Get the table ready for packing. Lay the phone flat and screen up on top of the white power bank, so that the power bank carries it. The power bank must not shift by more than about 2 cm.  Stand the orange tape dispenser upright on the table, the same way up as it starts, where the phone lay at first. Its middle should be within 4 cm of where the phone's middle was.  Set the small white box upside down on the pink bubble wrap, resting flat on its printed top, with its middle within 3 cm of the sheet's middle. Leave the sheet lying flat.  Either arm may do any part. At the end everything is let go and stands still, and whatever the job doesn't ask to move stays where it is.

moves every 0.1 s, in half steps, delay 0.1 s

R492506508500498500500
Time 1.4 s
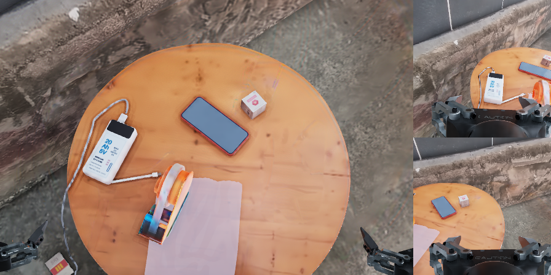C568 R578705297481560577597501523101e560669156 L417705300524559577596496473101e390630158

R483510515498496498500
R470520531496492498500e560496511
R458524540496490498500e577498520
R450532540494488498500
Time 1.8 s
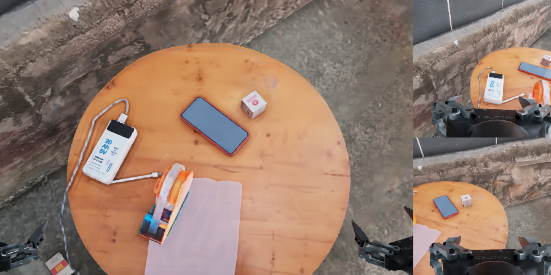C568 R573709302479563575596500527101e566670159 L417705300524559577596496473101e390630158

R450530544496488498500
R452530546496488498500
R452530546494488498500e559522555
R452528548496488496500e599496559
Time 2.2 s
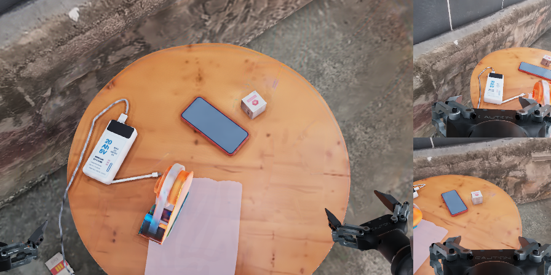C568 R563715311474566571594500535101e579673169 L417705300524559577596496473101e390630158

R452530544496486496500
R452536540494486498500
R454536542494488496500e611470594
R454534544494488496500e599472603
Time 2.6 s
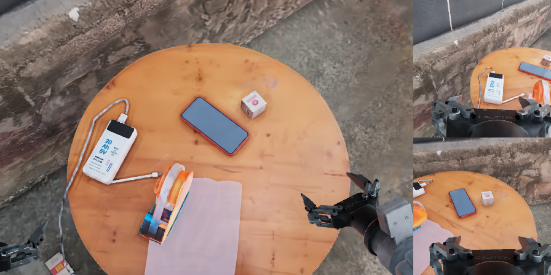C568 R553721321469568566590499543101e599671184 L417705300524559577596496473101e390630158

R454532542494486496500
R456532546494488496500
R456532546494488496500e545490608
R458530548496488494500e537490608
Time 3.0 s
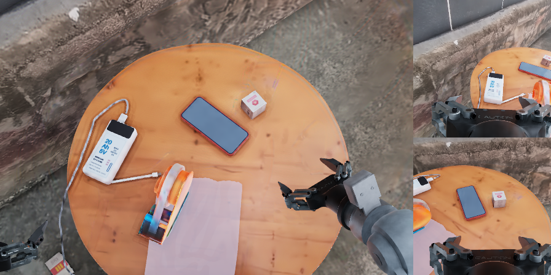C568 R542728329465572560586499551101e611668204 L417705300524559577596496473101e390630158

R458530548496488496500
R456530546496488496500
R456530548496488496500e507494600
R456530548496488496500e501492602
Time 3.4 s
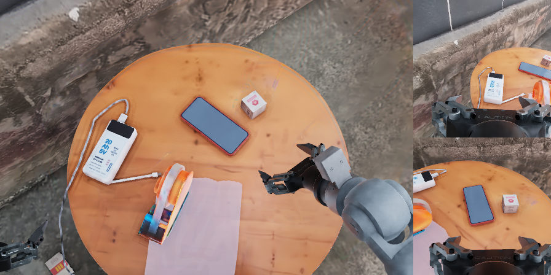C568 R532734338461575554581499558101e614668224 L417705300524559577596496473101e390630158

R461530550496488494500
R457530550494490496500
R455530550494490498500e479496589
R459530550496488496500
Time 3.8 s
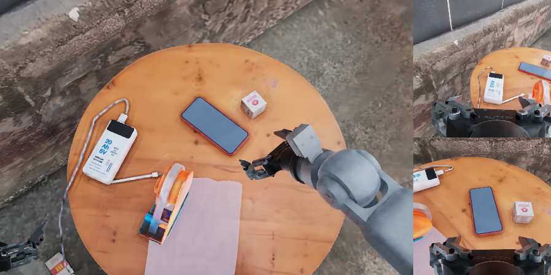C568 R523740347459578548576499565101e611668242 L417705300524559577596496473101e390630158

R458530548496488496500
R458530546496490496500
R464526542496492496500e470488573
R478520531496494496500e483480559
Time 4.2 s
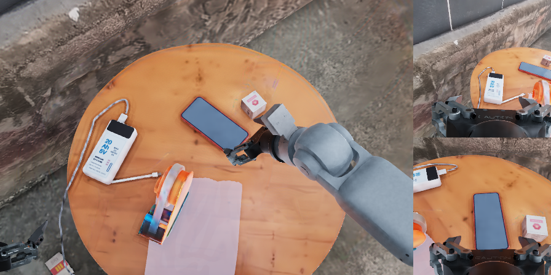C568 R514745355457580543571500570101e606669255 L417705300524559577596496473101e390630158

R486514529498494496500
R483514523
R481512521498496500500
R485512515498496498500e490476540
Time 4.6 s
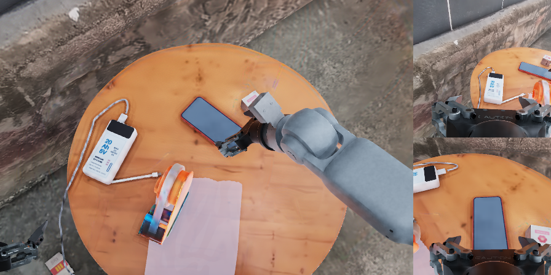C568 R509749360457581539568500574101e602666265 L417705300524559577596496473101e390630158

R491508516500496498500e496470540
R497504512
R498506508
R492504508
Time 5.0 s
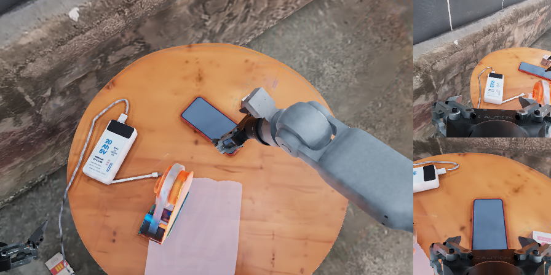C568 R508750362457582539567500575101e600663270 L417705300524559577596496473101e390630158

R492504508498498500500e497476528
R492504510e496470534
R497504514
R498504506
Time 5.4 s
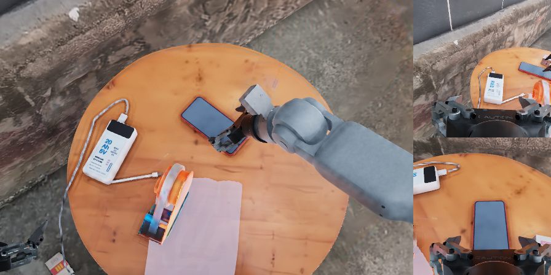C568 R506751363457582537566501575101e599660274 L417705300524559577596496473101e390630158

hold
Re501486512
Re501486512
R506498504
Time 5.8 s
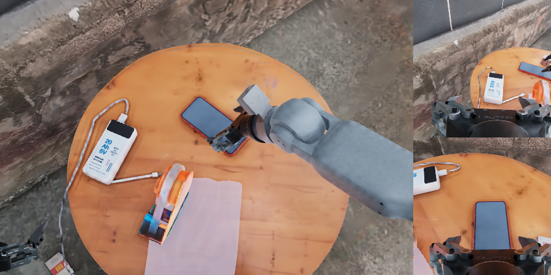C568 R506751363456582537566501575101e599659275 L417705300524559577596496473101e390630158

hold
hold
hold
hold
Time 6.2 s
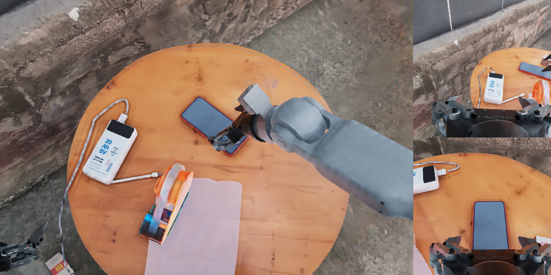C568 R506751363457582537566501575101e599659275 L417705300524559577596496473101e390630158

hold
hold
hold
R492512508500498500500
R485524513
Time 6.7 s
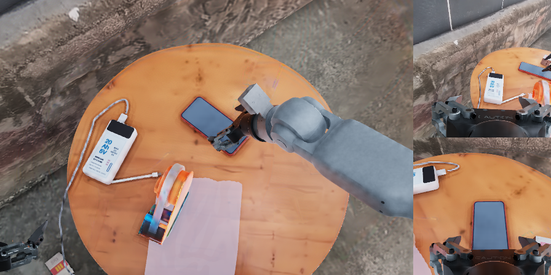C568 R506752364457582538566500575101e598659277 L417705300524559577596496473101e390630158

R479534517
R477542521e460502532
R479540519498498498500e462498532
R487532519
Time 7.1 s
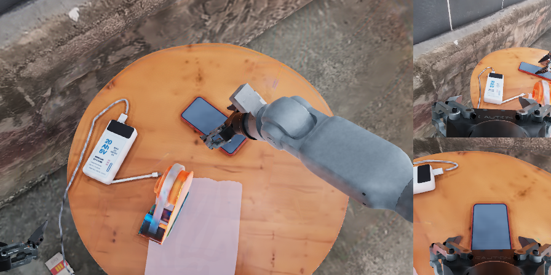C568 R501759368456582537565500576101e592660281 L417705300524559577596496473101e390630158

R491520514
R492516506
R494510502500500500460
R494504498500498502460e498494508
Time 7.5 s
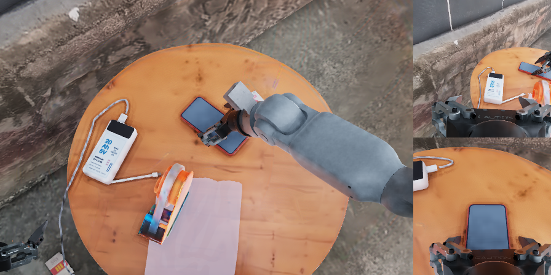C568 R500762371457582537565500576092e588660283 L417705300524559577596496473101e390630158

R498502496500498500464e500492506
R502502498498500498479
R500502498498500500479
R500500500500500500479
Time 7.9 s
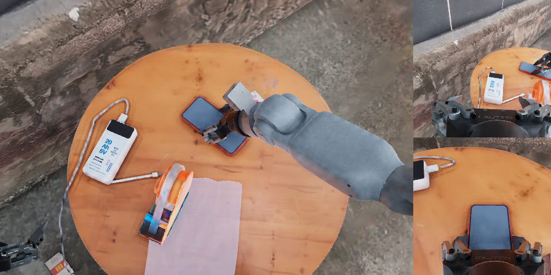C568 R500762370457582536565500576077e588660284 L417705300524559577596496473101e390630158

R500492500
R498482498
R496466500
R492450504
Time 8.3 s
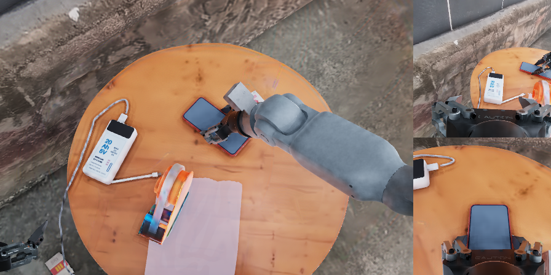C568 R500760369457583536565500576077e589658284 L417705300524559577596496473101e390630158

R492454506e513468513
R492464504e509468514
R496480502
R496490502
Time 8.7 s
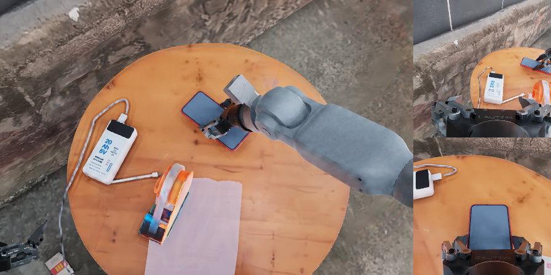C568 R500754370457582537565500576077e591655285 L417705300524559577596496473101e390630158

R496496500
R496496502
R496496502
R496494502
R496496502
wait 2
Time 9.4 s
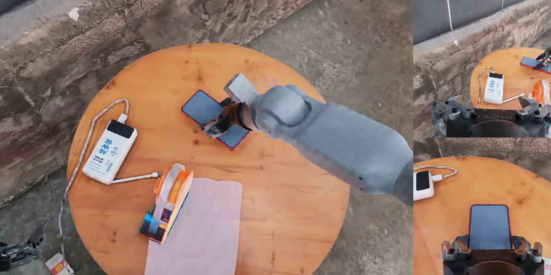C568 R500754370457582537565500576077e591654285 L417705300524559577596496473101e390630158

hold
hold
R486496499
R472492499
R450486497
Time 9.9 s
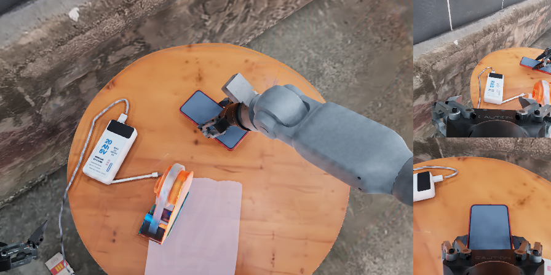C568 R497753370457583536565500576077e590654286 L417705300524559577596496473101e390630158

R438482499500502500490
R432480497500504502490e465494524
R432480497e465490526
R438484497
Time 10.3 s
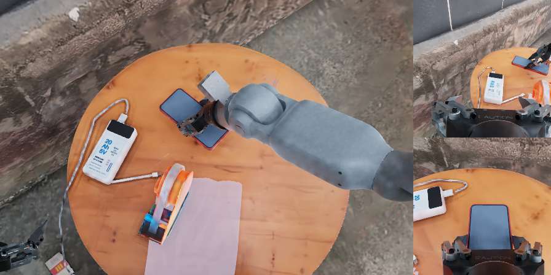C568 R486750370457582537566501575077e584655290 L417705300524559577596496473101e390630158

R436484499502502498490
R438484499
R434484497500504502490e457488526
R438486499e455482528
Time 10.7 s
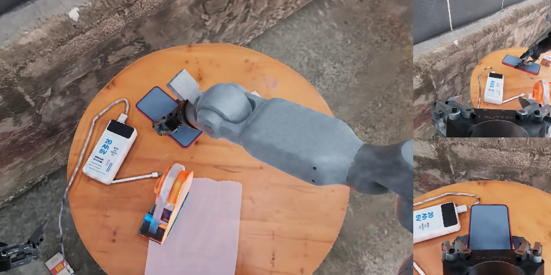C568 R470746368457582538568502573077e575655294 L417705300524559577596496473101e390630158

R442484503502502498490
R442488497
R438490489500504500490
R441496479500506500490e453492516
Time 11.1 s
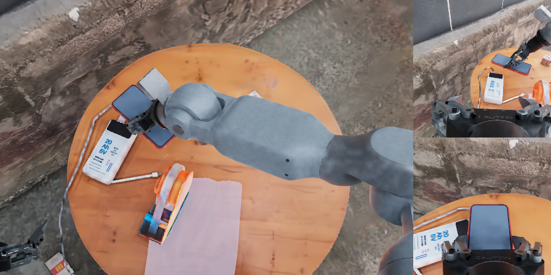C568 R457743368459582540569500572077e565654298 L417705300524559577596496473101e390630158

R441500471500506500490e453488516
R450504467500504496490
R450508459500506498490
R452514452500506500490
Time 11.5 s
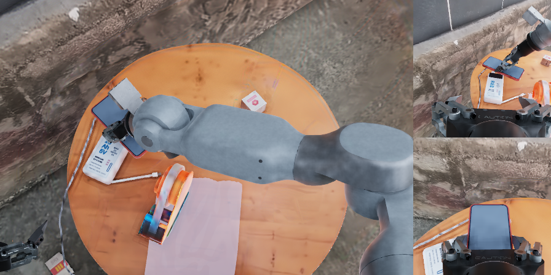C568 R446743361462582542573499568077e557654299 L417705300524559577596496473101e390630158

R456518452498504502490e470510498
R472512469e478494505
R485516483502502498490
R491522490
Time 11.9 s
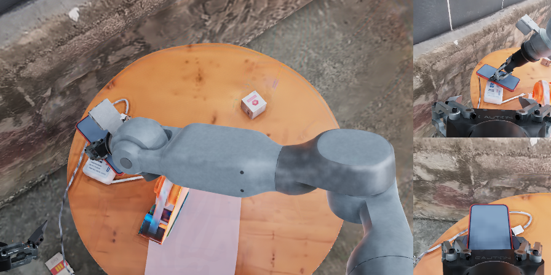C568 R440746355462582542575500566077e552657298 L417705300524559577596496473101e390630158

R487528481
R496518492
R500516500
R502518502e492494504
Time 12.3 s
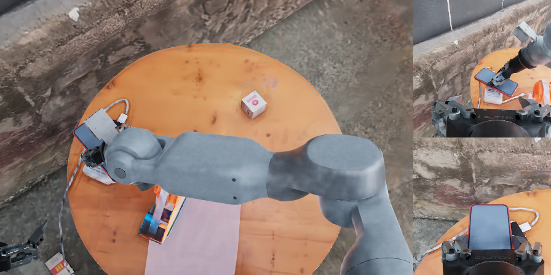C568 R438750352462582543575500566077e549658298 L417705300524559577596496473101e390630158

R502518498e494494504
R504514502
R502510504
R502512502
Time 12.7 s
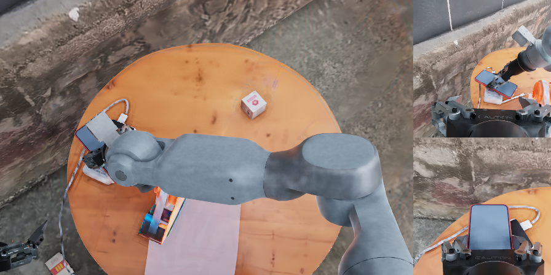C568 R438752352462582542575500566077e548658298 L417705300524559577596496473101e390630158

R500514500
R502514500
R502508498500502500524
R502504500500502500524
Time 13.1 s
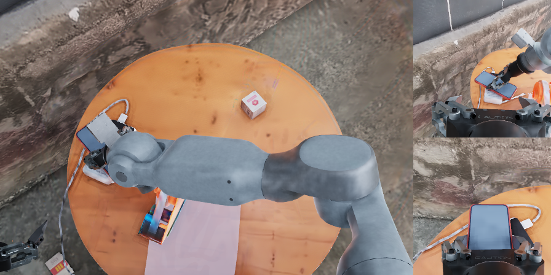C568 R438754352462582543575500566080e548659298 L417705300524559577596496473101e390630158

R500502498500500500520
R500504498500500500506
R502504498
R502504498
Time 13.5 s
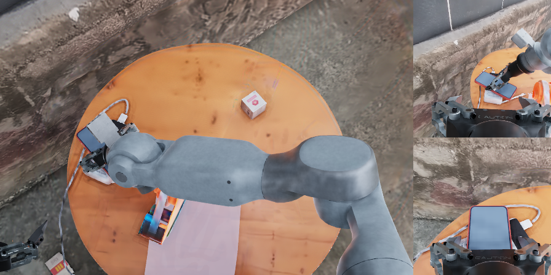C568 R438754352462582543575500566100e548659297 L417705300524559577596496473101e390630158

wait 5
R502490496
R504478494
R508454490
R511438487
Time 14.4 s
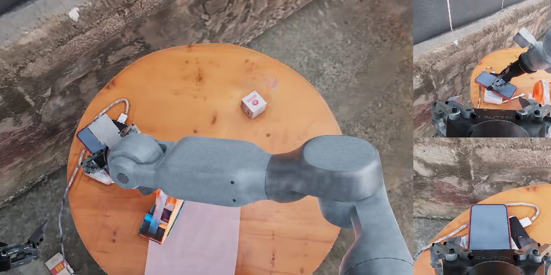C568 R440751351463582543576500565100e550658298 L417705300524559577596496473101e390630158

R517436479496510500500
R524440469492520500500
R526448461492526502500
R532460456490532499500
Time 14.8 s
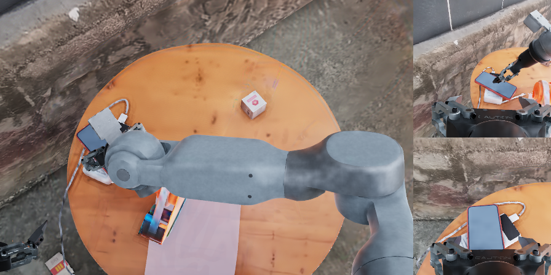C568 R446739346470584544584502554100e556657298 L417705300524559577596496473101e390630158

R534468454486534499500e508510492
R532468458488534501500e506508494
R538472464490536499500
R536478458488534499500
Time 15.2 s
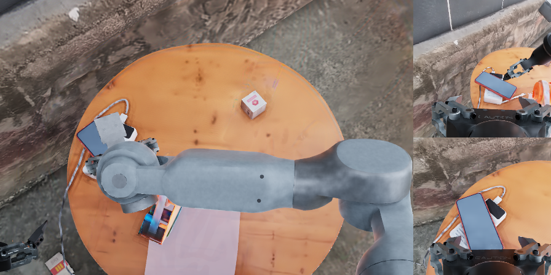C568 R455734338483589543596504529100e558660296 L417705300524559577596496473101e390630158

R534482458486534499500
R536486460488536499500
R536492460488536499500e498490508
R534498458486534499500e499472518
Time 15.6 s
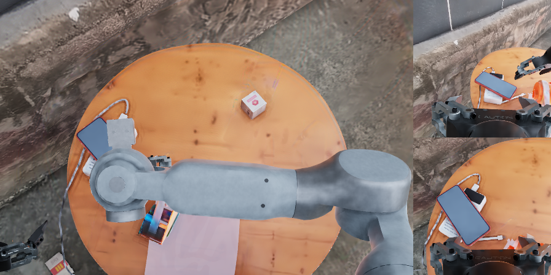C568 R462732330493592538600505505100e558662294 L417705300524559577596496473101e390630158

R540496468490532495500
R536500470492530498500
R525498481494520498500e501450528
R523498485494516498500e499456524
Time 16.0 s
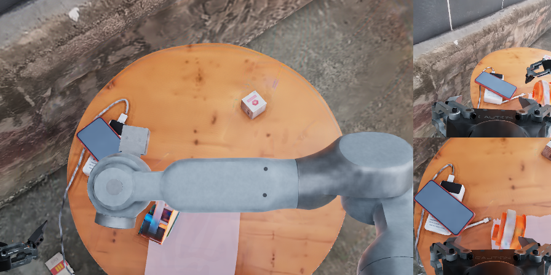C568 R470733322503595530598503480100e558655299 L417705300524559577596496473101e390630158

R519496489496516498500
R515498487496512498500
R513500487496510498500e499470514
R510498491498508500500e497464516
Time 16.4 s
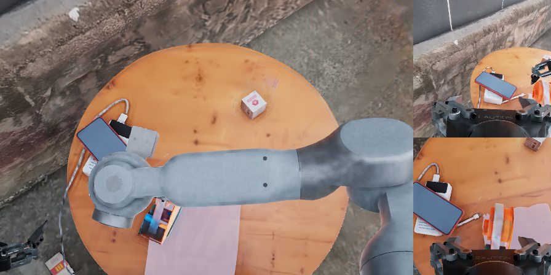C568 R474733319507596525595501469100e558649302 L417705300524559577596496473101e390630158

R506496498
R506498496500504500500
R508500492498508498500e493468514
R508500490496508498500e491462516
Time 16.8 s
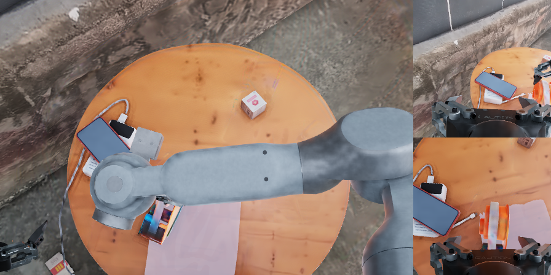C568 R475733317509597524593500464100e558645303 L417705300524559577596496473101e390630158

R508496500500506498500
R506498500
hold
hold
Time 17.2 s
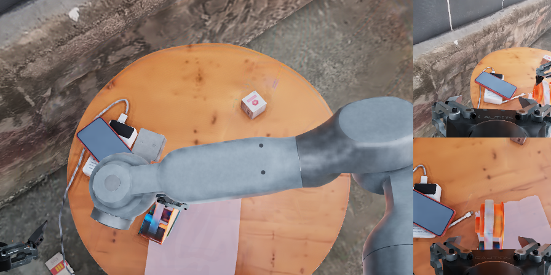C568 R476733317510597524593500462100e557642305 L417705300524559577596496473101e390630158

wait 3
R500514504
R502530506
R505552510
R507564514500502500500
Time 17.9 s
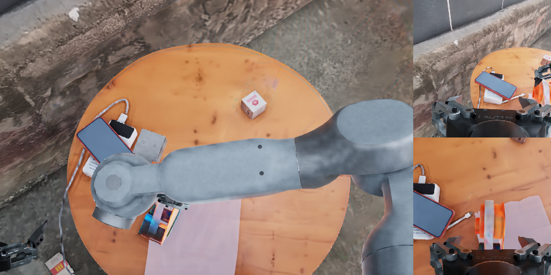C568 R476738319510597524593500462100e557644304 L417705300524559577596496473101e390630158

R507564514
R505560512
R505550510
R505542510500502500500
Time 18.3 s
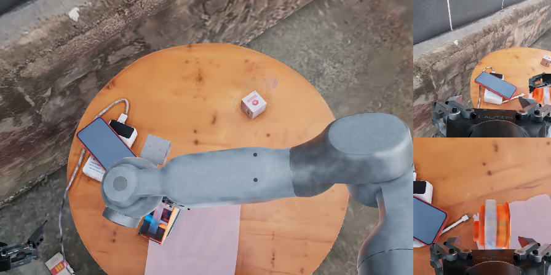C568 R478750321510597523592500461100e556649302 L417705300524559577596496473101e390630158

R504528508
R502520504
R500512502500500500460
R500506500500500500460
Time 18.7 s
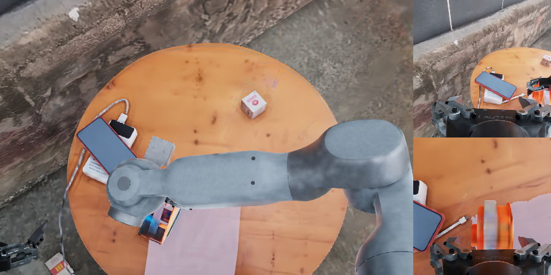C568 R478754322510597523592500460091e556651301 L417705300524559577596496473101e390630158

R498502500500500500460
R498502500500500502471
R498502500500500502480
R500502500500500500480
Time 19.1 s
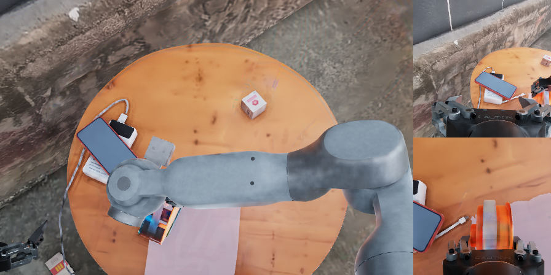C568 R478754322510597523592500460063e556651301 L417705300524559577596496473101e390630158

R500502500500500500480
R500492500
R500482500
R500466500
R498454502
R498460502
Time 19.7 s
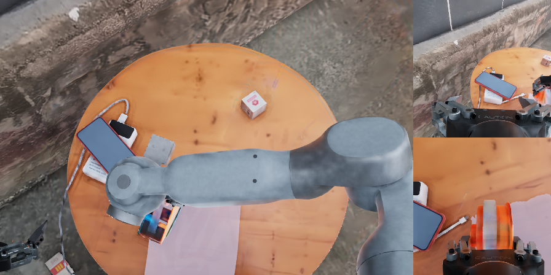C568 R478749322510597523592500460063e557649302 L417705300524559577596496473101e390630158

R498470502
R502484502
R500492502
hold
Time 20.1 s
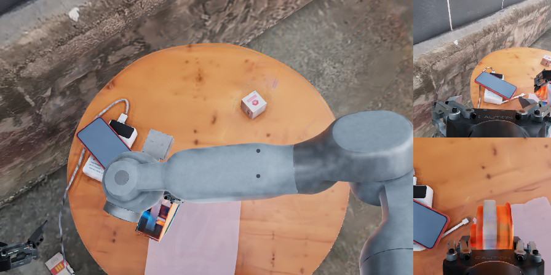C568 R478745322510597523592500460063e557647303 L417705300524559577596496473101e390630158

hold
hold
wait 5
R507500514500494500490
R515500529500490500490
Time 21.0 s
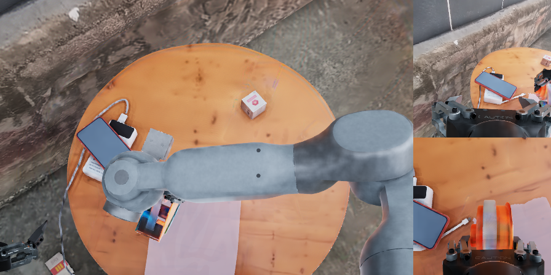C568 R478745323510597523592500462063e558646303 L417705300524559577596496473101e390630158

R524500549500486500490
R529500562500482500490
R533500570502482500490
R533500570502482500490
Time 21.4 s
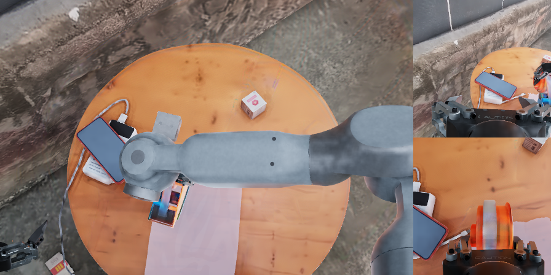C568 R482745332507597524596500473063e563644303 L417705300524559577596496473101e390630158

R533500568502482500490
R535500570502482500490e526496493
R535502568500482498490e524502493
R533504566500482500490
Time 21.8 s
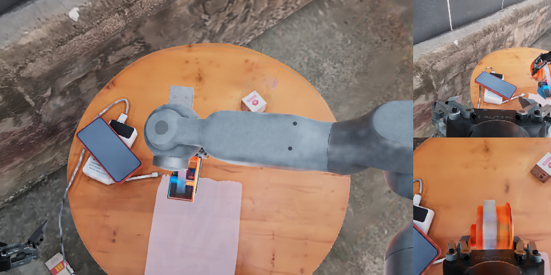C568 R489745347503597525599500489063e569641303 L417705300524559577596496473101e390630158

R533502566500482500490
R538500570502482498490
R535500568502482500490e512496497
R533502558500486500490e510500497
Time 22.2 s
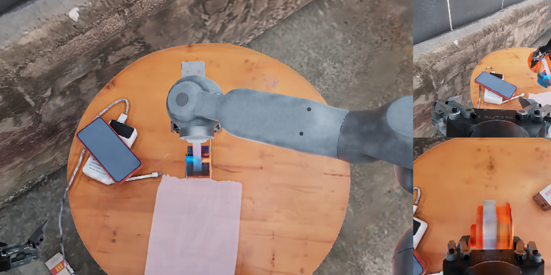C568 R495745360498597525600500505063e571639302 L417705300524559577596496473101e390630158

R524502541500492500490
R518502535500492500490
R516502533500492500490
R518500531502494498490
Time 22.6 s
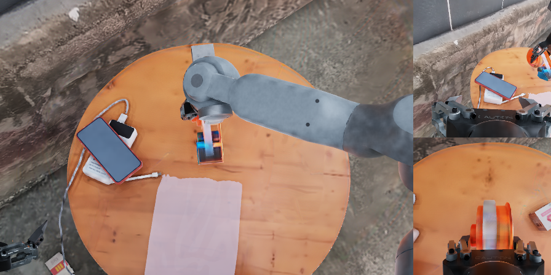C568 R499745367496597525599501512063e572638302 L417705300524559577596496473101e390630158

R511500523500494500490
R507502516500494500490e492478508
R507502514e492476510
R507500512
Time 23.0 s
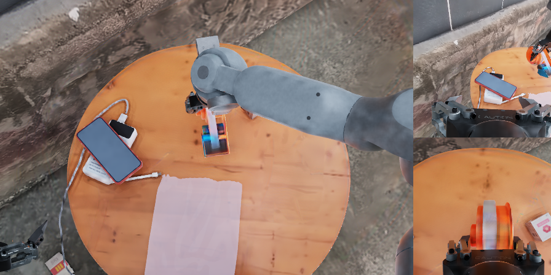C568 R500745371496597525599500515063e571636303 L417705300524559577596496473101e390630158

R507500512500498500490
R507500512500496500490
R509500514
R507500512500496500490e490478507
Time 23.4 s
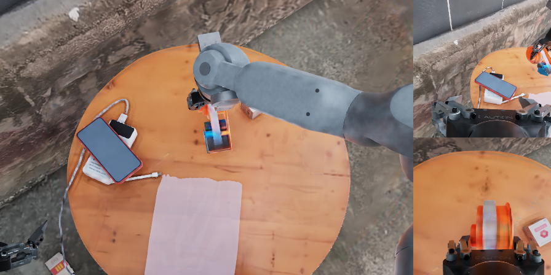C568 R501745373495597525599501517063e571634304 L417705300524559577596496473101e390630158

R504502508e490480507
R506498506
hold
hold
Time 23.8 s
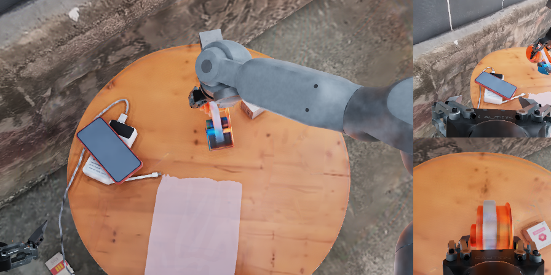C568 R502745373495597525598501519063e570632305 L417705300524559577596496473101e390630158

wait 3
R500516502
R500526502
R502526496
R502520498
R500518500e486500503
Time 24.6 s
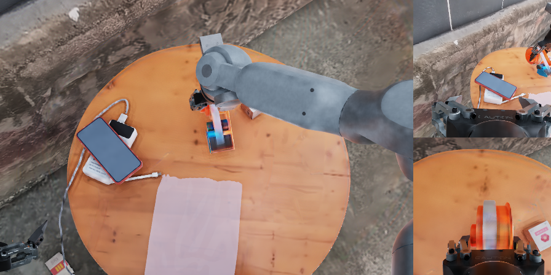C568 R502749374495597525598501519063e569633305 L417705300524559577596496473101e390630158

R500520498e484498505
R500514500
R502510502
R500512500
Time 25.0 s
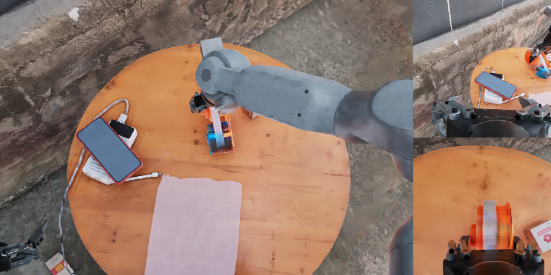C568 R502752374495597525598501519063e567634305 L417705300524559577596496473101e390630158

R500516498
R498514498
R498508500500502498530
R500504500500502498531
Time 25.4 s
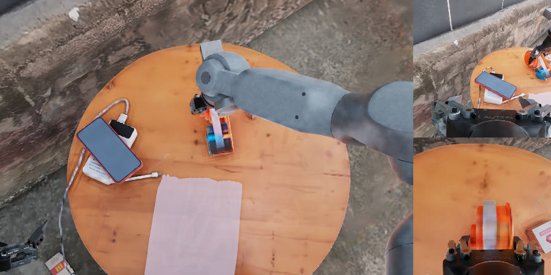C568 R502754374495597525598500518067e566635305 L417705300524559577596496473101e390630158

R500502498500500500525
R502502498500500500508
R500504496
R498504496
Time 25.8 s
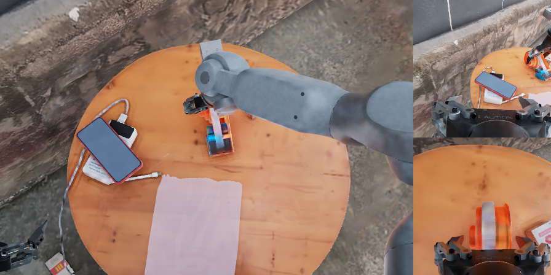C568 R502754374495597526598500518092e566635305 L417705300524559577596496473101e390630158

R498502496
hold
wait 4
R500490496
R502478494
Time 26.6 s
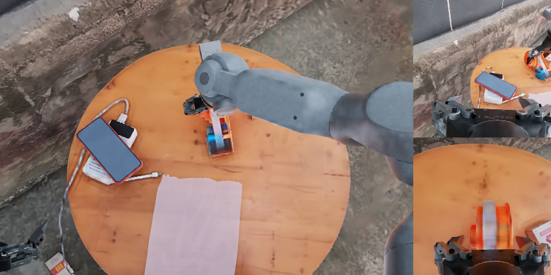C568 R502754373496597525598500518092e567634305 L417705300524559577596496473101e390630158

R502454494
R502438492
R501430490
R501428488
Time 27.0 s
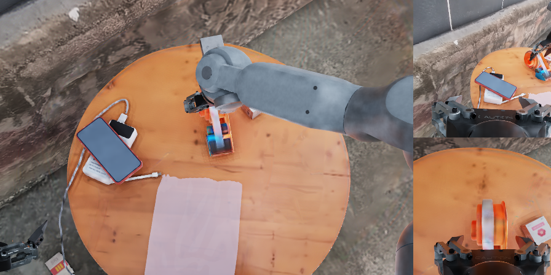C568 R503743371496597525598500518092e572628305 L417705300524559577596496473101e390630158

R515432489504492502500
R524436491506486504500
R546462496510480505492
R558484501514474507492e570462469
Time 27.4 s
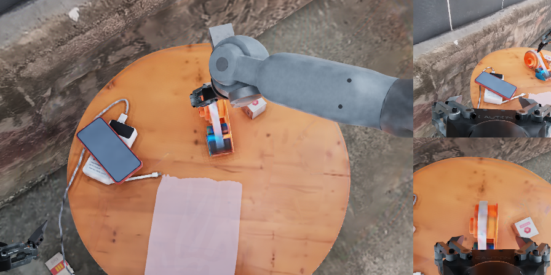C568 R508731370491595529596501527091e582621301 L417705300524559577596496473101e390630158

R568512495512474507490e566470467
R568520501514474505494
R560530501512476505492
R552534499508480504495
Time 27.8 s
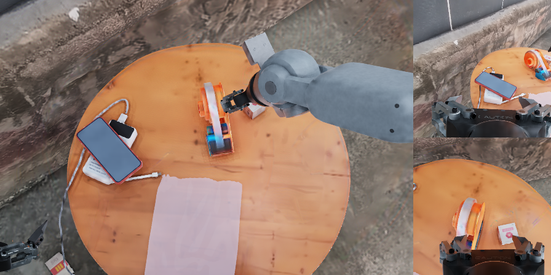C568 R521734371480591536589501546080e594617296 L417705300524559577596496473101e390630158

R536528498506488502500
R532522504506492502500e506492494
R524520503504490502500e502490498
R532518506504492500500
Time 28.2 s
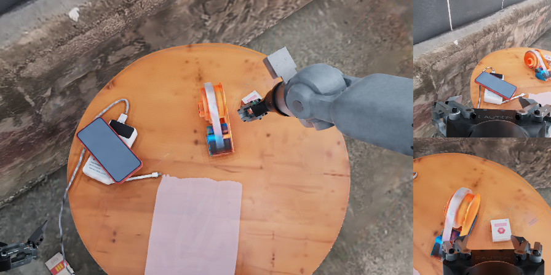C568 R527740370475590537584501554077e598617293 L417705300524559577596496473101e390630158

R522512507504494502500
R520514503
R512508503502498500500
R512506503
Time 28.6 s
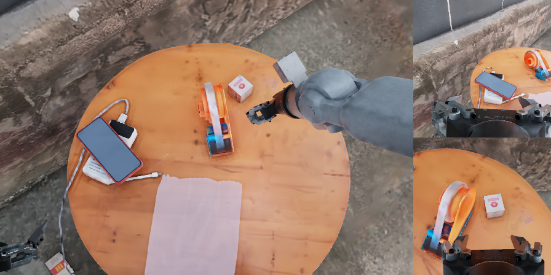C568 R530742371473588538582501557077e599617292 L417705300524559577596496473101e390630158

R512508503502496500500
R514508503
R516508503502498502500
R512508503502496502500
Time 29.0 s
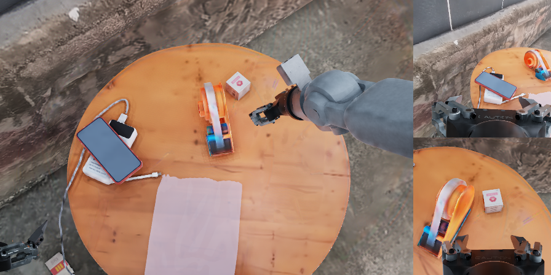C568 R531743371471588538581501559077e599618292 L417705300524559577596496473101e390630158

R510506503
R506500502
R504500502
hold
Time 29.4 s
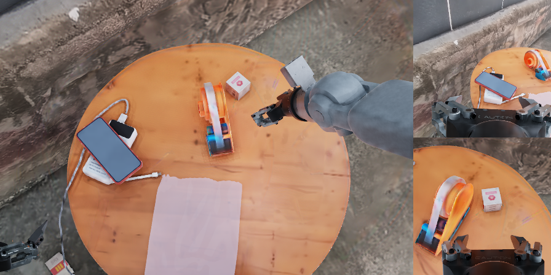C568 R532744371471588538580501560077e600619292 L417705300524559577596496473101e390630158

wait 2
R495502512504498502485
R489504523508496504485
R480510537512492509490
R473512549515488513500
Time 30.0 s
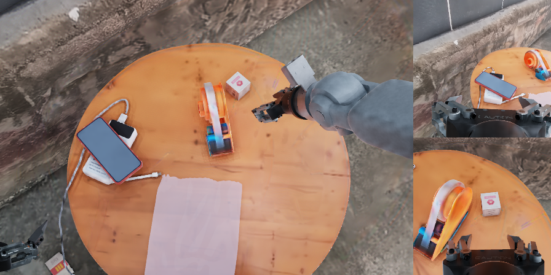C568 R530745375465584542578501563063e598621292 L417705300524559577596496473101e390630158

R475518553515488513500
R477522551513490511500
R476528547510494508500e470554508
R476532545508496506500e466558508
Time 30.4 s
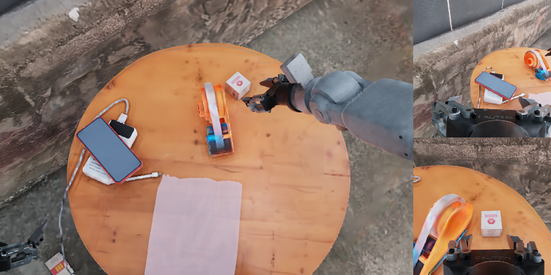C568 R524749385455576546572500569063e592629295 L417705300524559577596496473101e390630158

R478534535504498504500
R483534527
R485528523
R485524519
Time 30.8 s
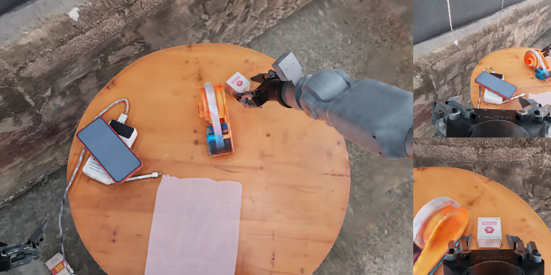C568 R519755391453575547571501570063e586637297 L417705300524559577596496473101e390630158

R491516514
R494510510
R496504506502500500464
R496502502502500500464
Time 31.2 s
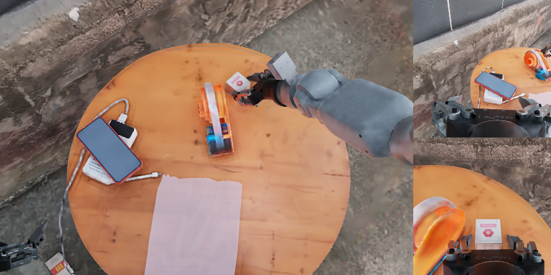C568 R518758393453575547571500570052e582640298 L417705300524559577596496473101e390630158

R498502500500500500475
R498502498500500500490
R498502498500500500491
R498502498500500500491
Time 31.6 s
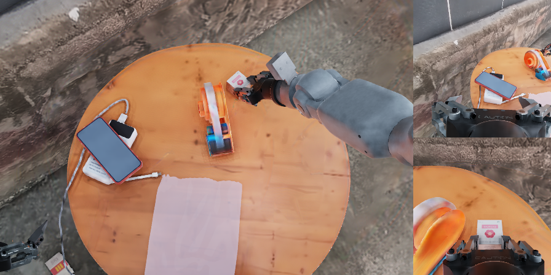C568 R518758393453574548571500570037e582640298 L417705300524559577596496473101e390630158

R498492498
R498482498
R498466502
R500454504
R498460504
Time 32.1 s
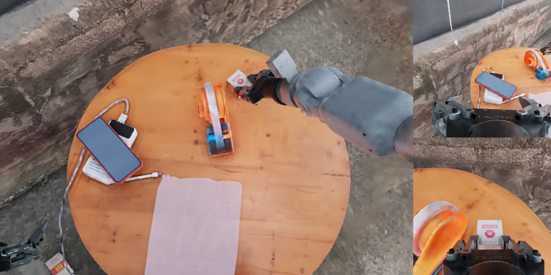C568 R518753393454575548571500570037e585637297 L417705300524559577596496473101e390630158

R496470502e518490493
R496484500e512500493
R498492502
hold
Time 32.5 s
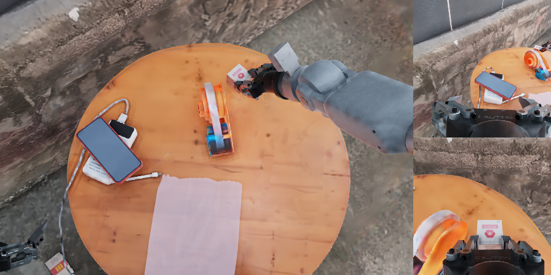C568 R518749393453575548571500570037e588635296 L417705300524559577596496473101e390630158

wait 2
R502484494496502508490 L510500503504506496500
R505470486489504515490 L522500507508510494500
R513450481485504525490 L535506512512518491500
R511436475482504533490 L549506515517524485500
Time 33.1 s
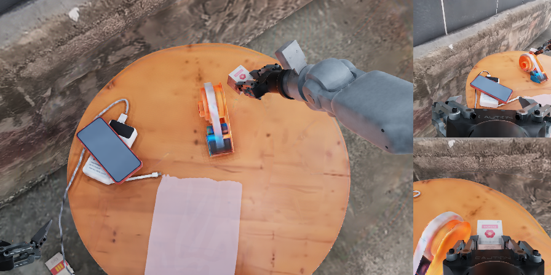C568 R518744389446572543572513568037e592634294 L423704302534552579593493465101e388632160

R511440473482506533490 L549510515517526485500
R504444468482506533490 L551510515519526485500
R490452459480504535490e538512466 L553510515519528483500
R486460455480504535490e534520466 L553514513517528483500
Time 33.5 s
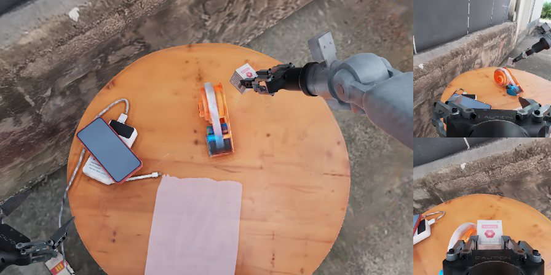C568 R520732383431563536568540562037e600633289 L435704305555535576583489445101e382639168

R474468451480506535490 L551512517519526485491
R469472448480506533490 L551512515519526485491
R463474442478504535490 L553512515519528483488
R463476442478504535490 L551512517519528483492
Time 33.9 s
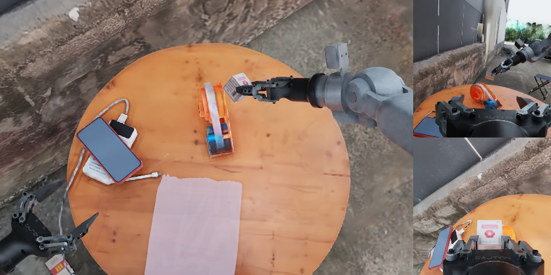C568 R514726372418548531557565551037e605637282 L447705308573515566568489427091e379651180

R463478442480504533490 L551514517519526485490
R461478440480504535490e516538467 L551512517519526485493
R461478440480504535490e514542465 L551510517517526483490
R463478442480506535490 L551512517517526483493
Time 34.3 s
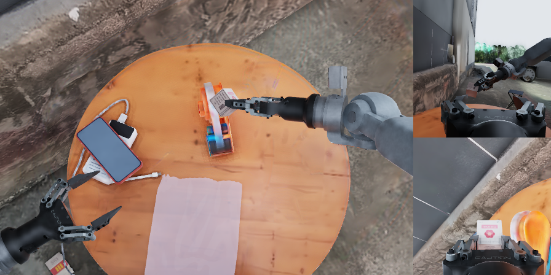C568 R506722361409531528540583538037e608643277 L459705311586497550550494414080e381666195

R463476442480504535490 L551512517519526483495
R463476442478504535490 L549512517517524485500
R465478444478504535490 L535512516513518489500e547558554
R463478442480504535490 L523510511508512492500e540542538
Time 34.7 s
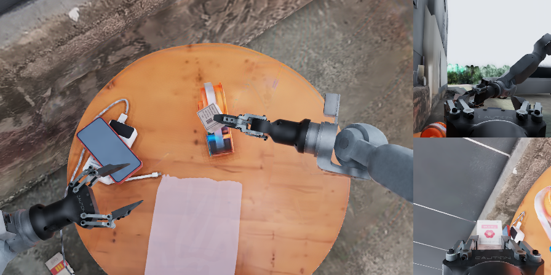C568 R499716349405511528518596523037e609650271 L469706314593481532533502406076e388679208

R463480440480504533490e500544464 L510506506502504496500
R461476440480504535490e498546462 L502504502
R463474442478506537490
R461476442478504535490
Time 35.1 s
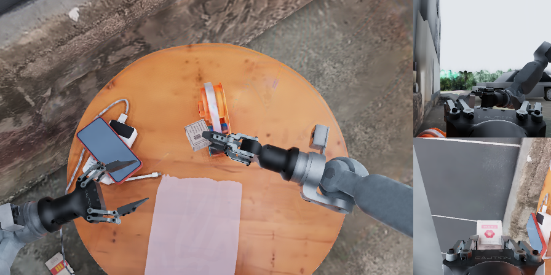C568 R492712338406492532494599508037e608658265 L470707315593479530531503405076e391683212

R461476442480504533490
R466478450482504531490
R478486463489502521490
R481488473491502518490e491526478
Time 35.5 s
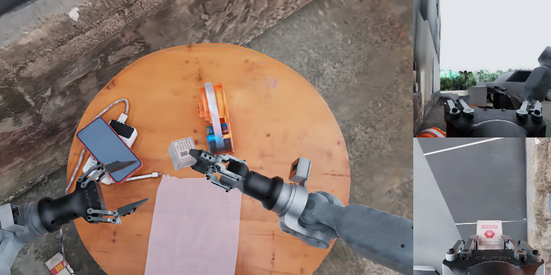C568 R485708328410477536474597497037e606665261 L470707315593479530531502405076e391683212

R485486479491504516490e491526478
R483488475491502516490
R489488481493502514490
R491490488494502510490
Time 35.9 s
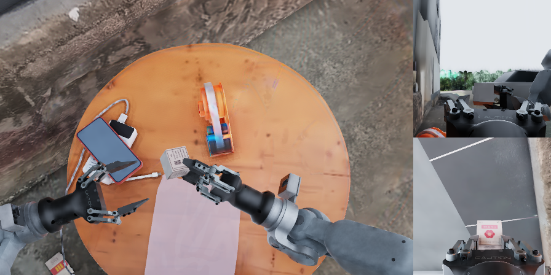C568 R483706323413470539464593492037e604669258 L470707315593479530531502405076e391683212

R494492492496500506490
R494494492498500506490
R494494492498502506490
R492496492498502506490
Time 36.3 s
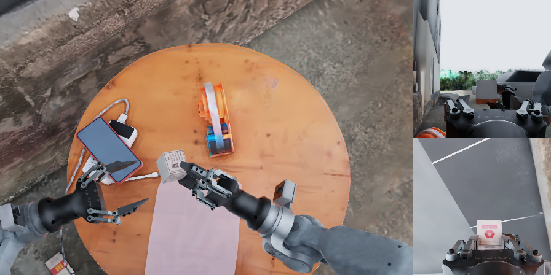C568 R481706321414468541461591490037e603670257 L470707315593479530531502405076e391683212

R494492492498502508490
R494494492496502508490
R496496496
R498496500
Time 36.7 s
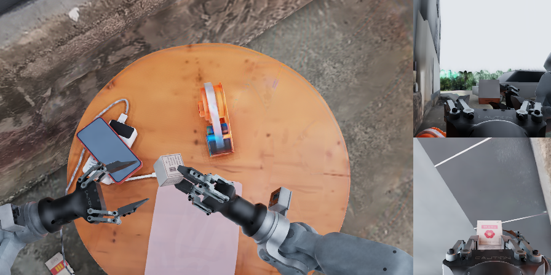C568 R480705320416466542457590488037e603672256 L470707315593479530531502405076e391683212

hold
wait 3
L514496505
L526494509
L539488514
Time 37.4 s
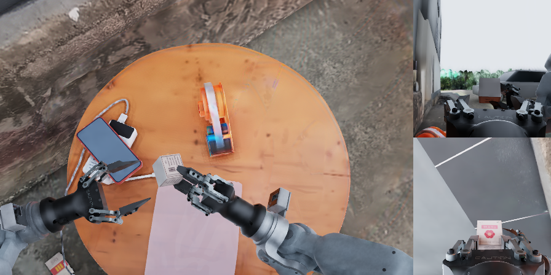C568 R480705320416465542457589488037e602672256 L473707315593480531531502405076e392684212

L545486516
L541486514
L535488512
L524490509
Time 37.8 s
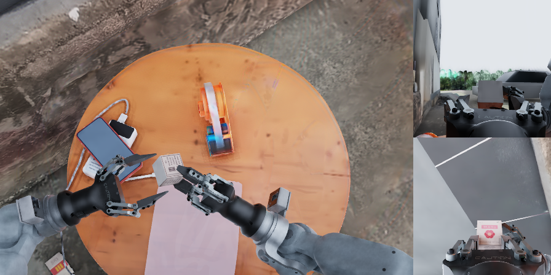C568 R480705320416465542457589488037e602672256 L481705318593480531532502405076e395686214

L518492505
L508496504500500500460e514508499
L504496502500500500460e512508499
L500496502502500500462
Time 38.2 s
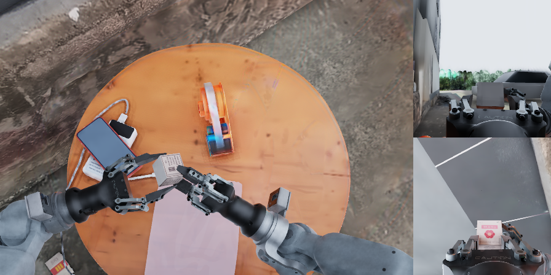C568 R480705320416465542457589488037e602672256 L483704319593479530531501405055e397687214

L500498502502500500481
L500498500502500500483
L500498500502500500483
L500498500502500500483
R500500500500500500534
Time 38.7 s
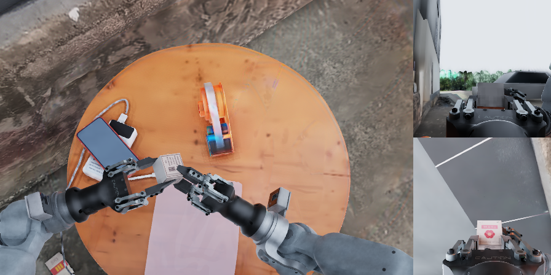C568 R480704320416465542457589488037e602672256 L483704319593479530531502405045e397688214

R500500500500500500534
R500500498500498500526
R500500498500498500508
hold
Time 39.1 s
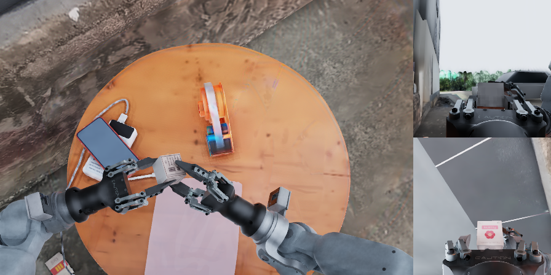C568 R480704320416465542457589488070e602672256 L483704319593479530531502405045e397688214

hold
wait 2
R508506494 L488502497
R518508491 L478504495
R537512486502502496500 L477524485495502512490
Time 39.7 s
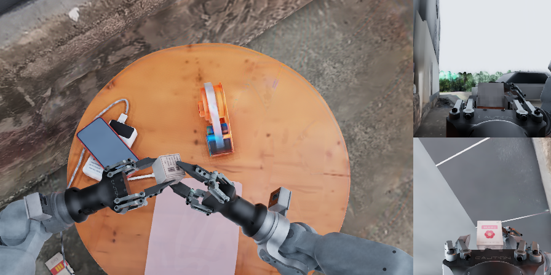C568 R482705319416465541456589488070e604670255 L482704318593478530531502405045e396687213

R547514482504502492500 L481542477493504524490
R557504487509500486500 L495546476494504532490
R558492493513500483500 L509548476494506536490
R560484499517502479500e550452470 L519544475492508536490
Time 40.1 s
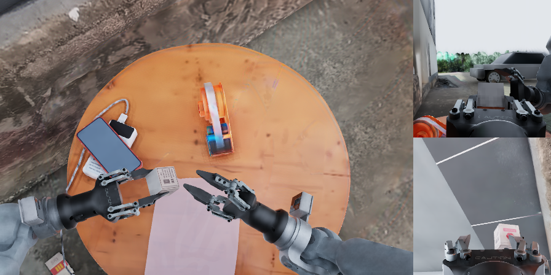C568 R494706317413470540465594494070e611665251 L480714314596501528528504404045e390682211

R556482497517500477500e550450464 L519544475492506536490
R560478501517502477500 L521544473492506534490
R560478503517502475500 L521544471492508534490
R554476503517502477500 L521544473492508536490
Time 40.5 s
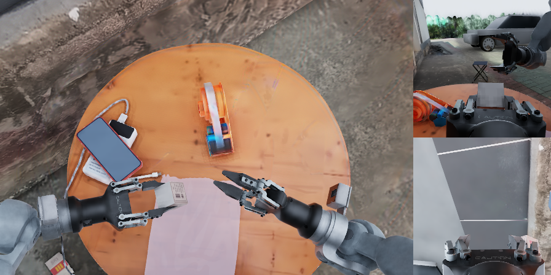C568 R505704316409480538481598505070e619655246 L484724310594524524524504403045e386678211

R550476503517500479500 L521542477492506536490
R536484500513500485500 L521542475492508534490
R528486503509502488500 L521544473492508534490
R510494499504500494500 L519544477494506536490
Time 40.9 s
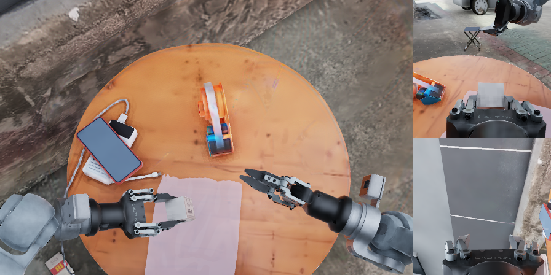C568 R515701316408490537495599516070e625645242 L488735305583553517518503402045e383677216

R502494502 L521544473492508534490
R496496502 L523546475492508532490
R498498502 L523546477492506530490
L517528483495504518490
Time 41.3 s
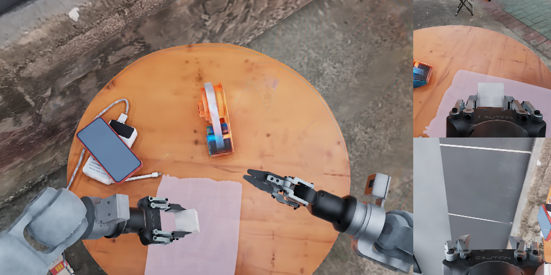C568 R515700316407490536496599517070e626644241 L491746301568573510513501401045e385679222

L511524489497504510490
L505532490497502510490
L505532490497502510490
L502520494498502506490
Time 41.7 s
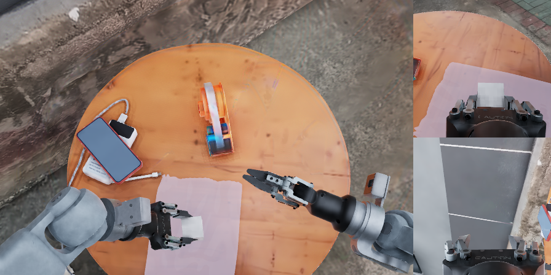C568 R515700317407490536496598517070e626644241 L493751299562578508511501401045e387681225

L500516498e514512495
L498518498e515512489
L498518498
L496516500
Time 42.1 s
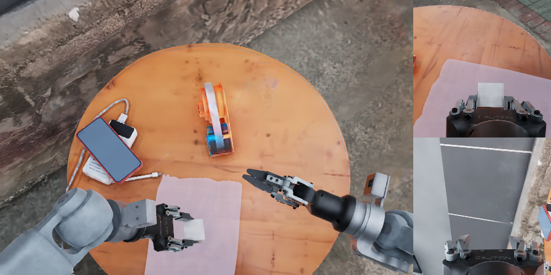C568 R515700317407490536496598517070e626644241 L494754299562578507510500401045e390683225

L498514500
L498514498
L500514498
L498512496
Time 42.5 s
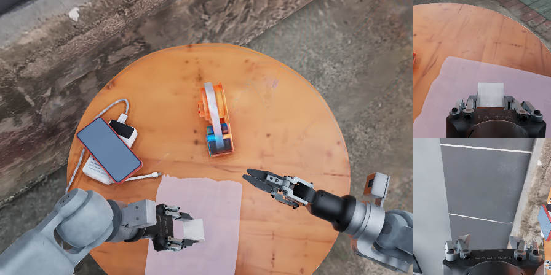C568 R515700317407490536496598517070e626644241 L493756299562578507511500401045e390684225

L500508496500500502526
L498506498500500502526
L500502498500500500521
L500502498500500500506
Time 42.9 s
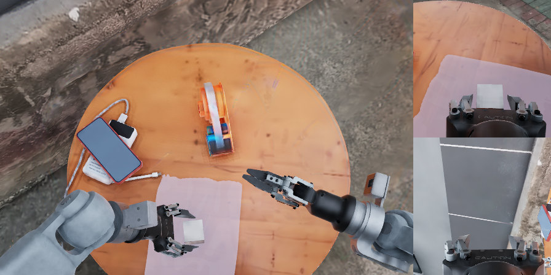C568 R515700317407490536496598517070e626644241 L493757299562578507511501401066e390684225

hold
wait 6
L492492500
L486484499
L474468499
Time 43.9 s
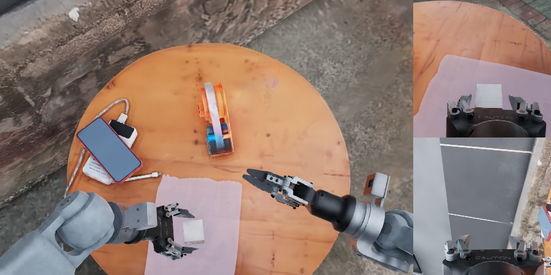C568 R515700317407490536496598517070e626644241 L492756298562579507511500401069e389682224

L468458498
L464452500
L462448498
L462450498
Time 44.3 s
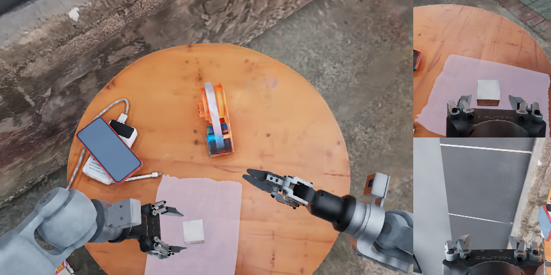C568 R515700317407490536496598517070e626644241 L485747298562578507511500401069e383678223

L466454498
L476464499
L482474499
L490486499e498498492
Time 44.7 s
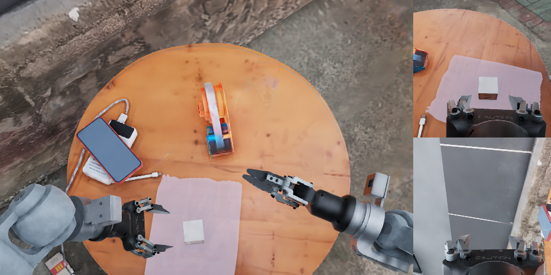C568 R515700317407490536496598517070e626644241 L480740297562578507511500401069e379673221

L496494502e502504494
L502496502
hold
hold
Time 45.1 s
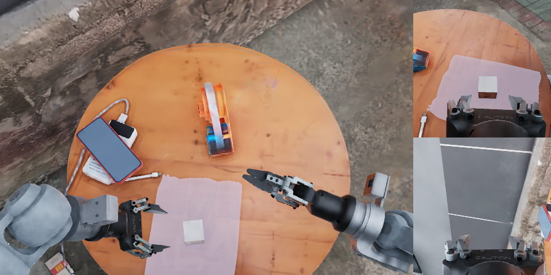C568 R515700317407490536496598517070e626644241 L479740297561579507511500401069e379673220

hold
hold
hold
hold
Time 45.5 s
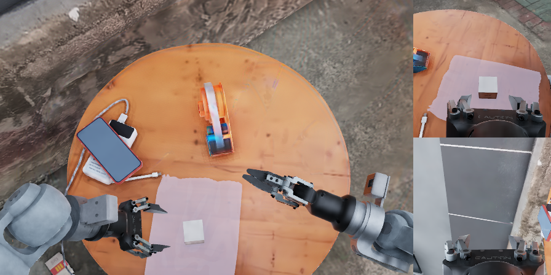C568 R515700317407490536496598517070e626644241 L479739297562579507511501401069e379673220

hold
hold
hold
hold
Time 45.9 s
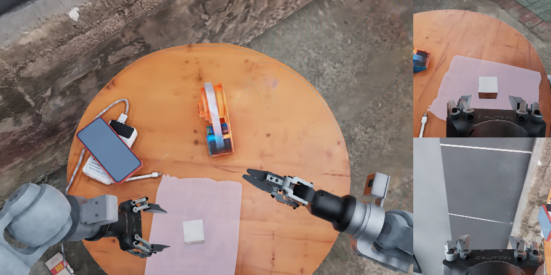C568 R515700317407490536496598517070e626644241 L479739297562579507511501401069e379673220

hold
hold
hold
hold
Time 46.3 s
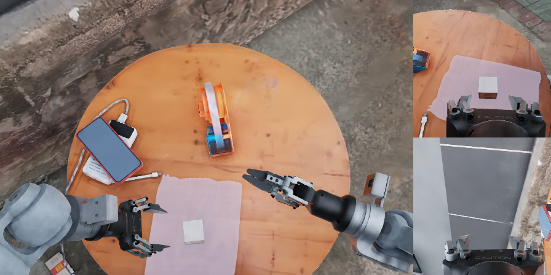C568 R515700317407490536496598517070e626644241 L479739297562578507511501401069e379673220

done
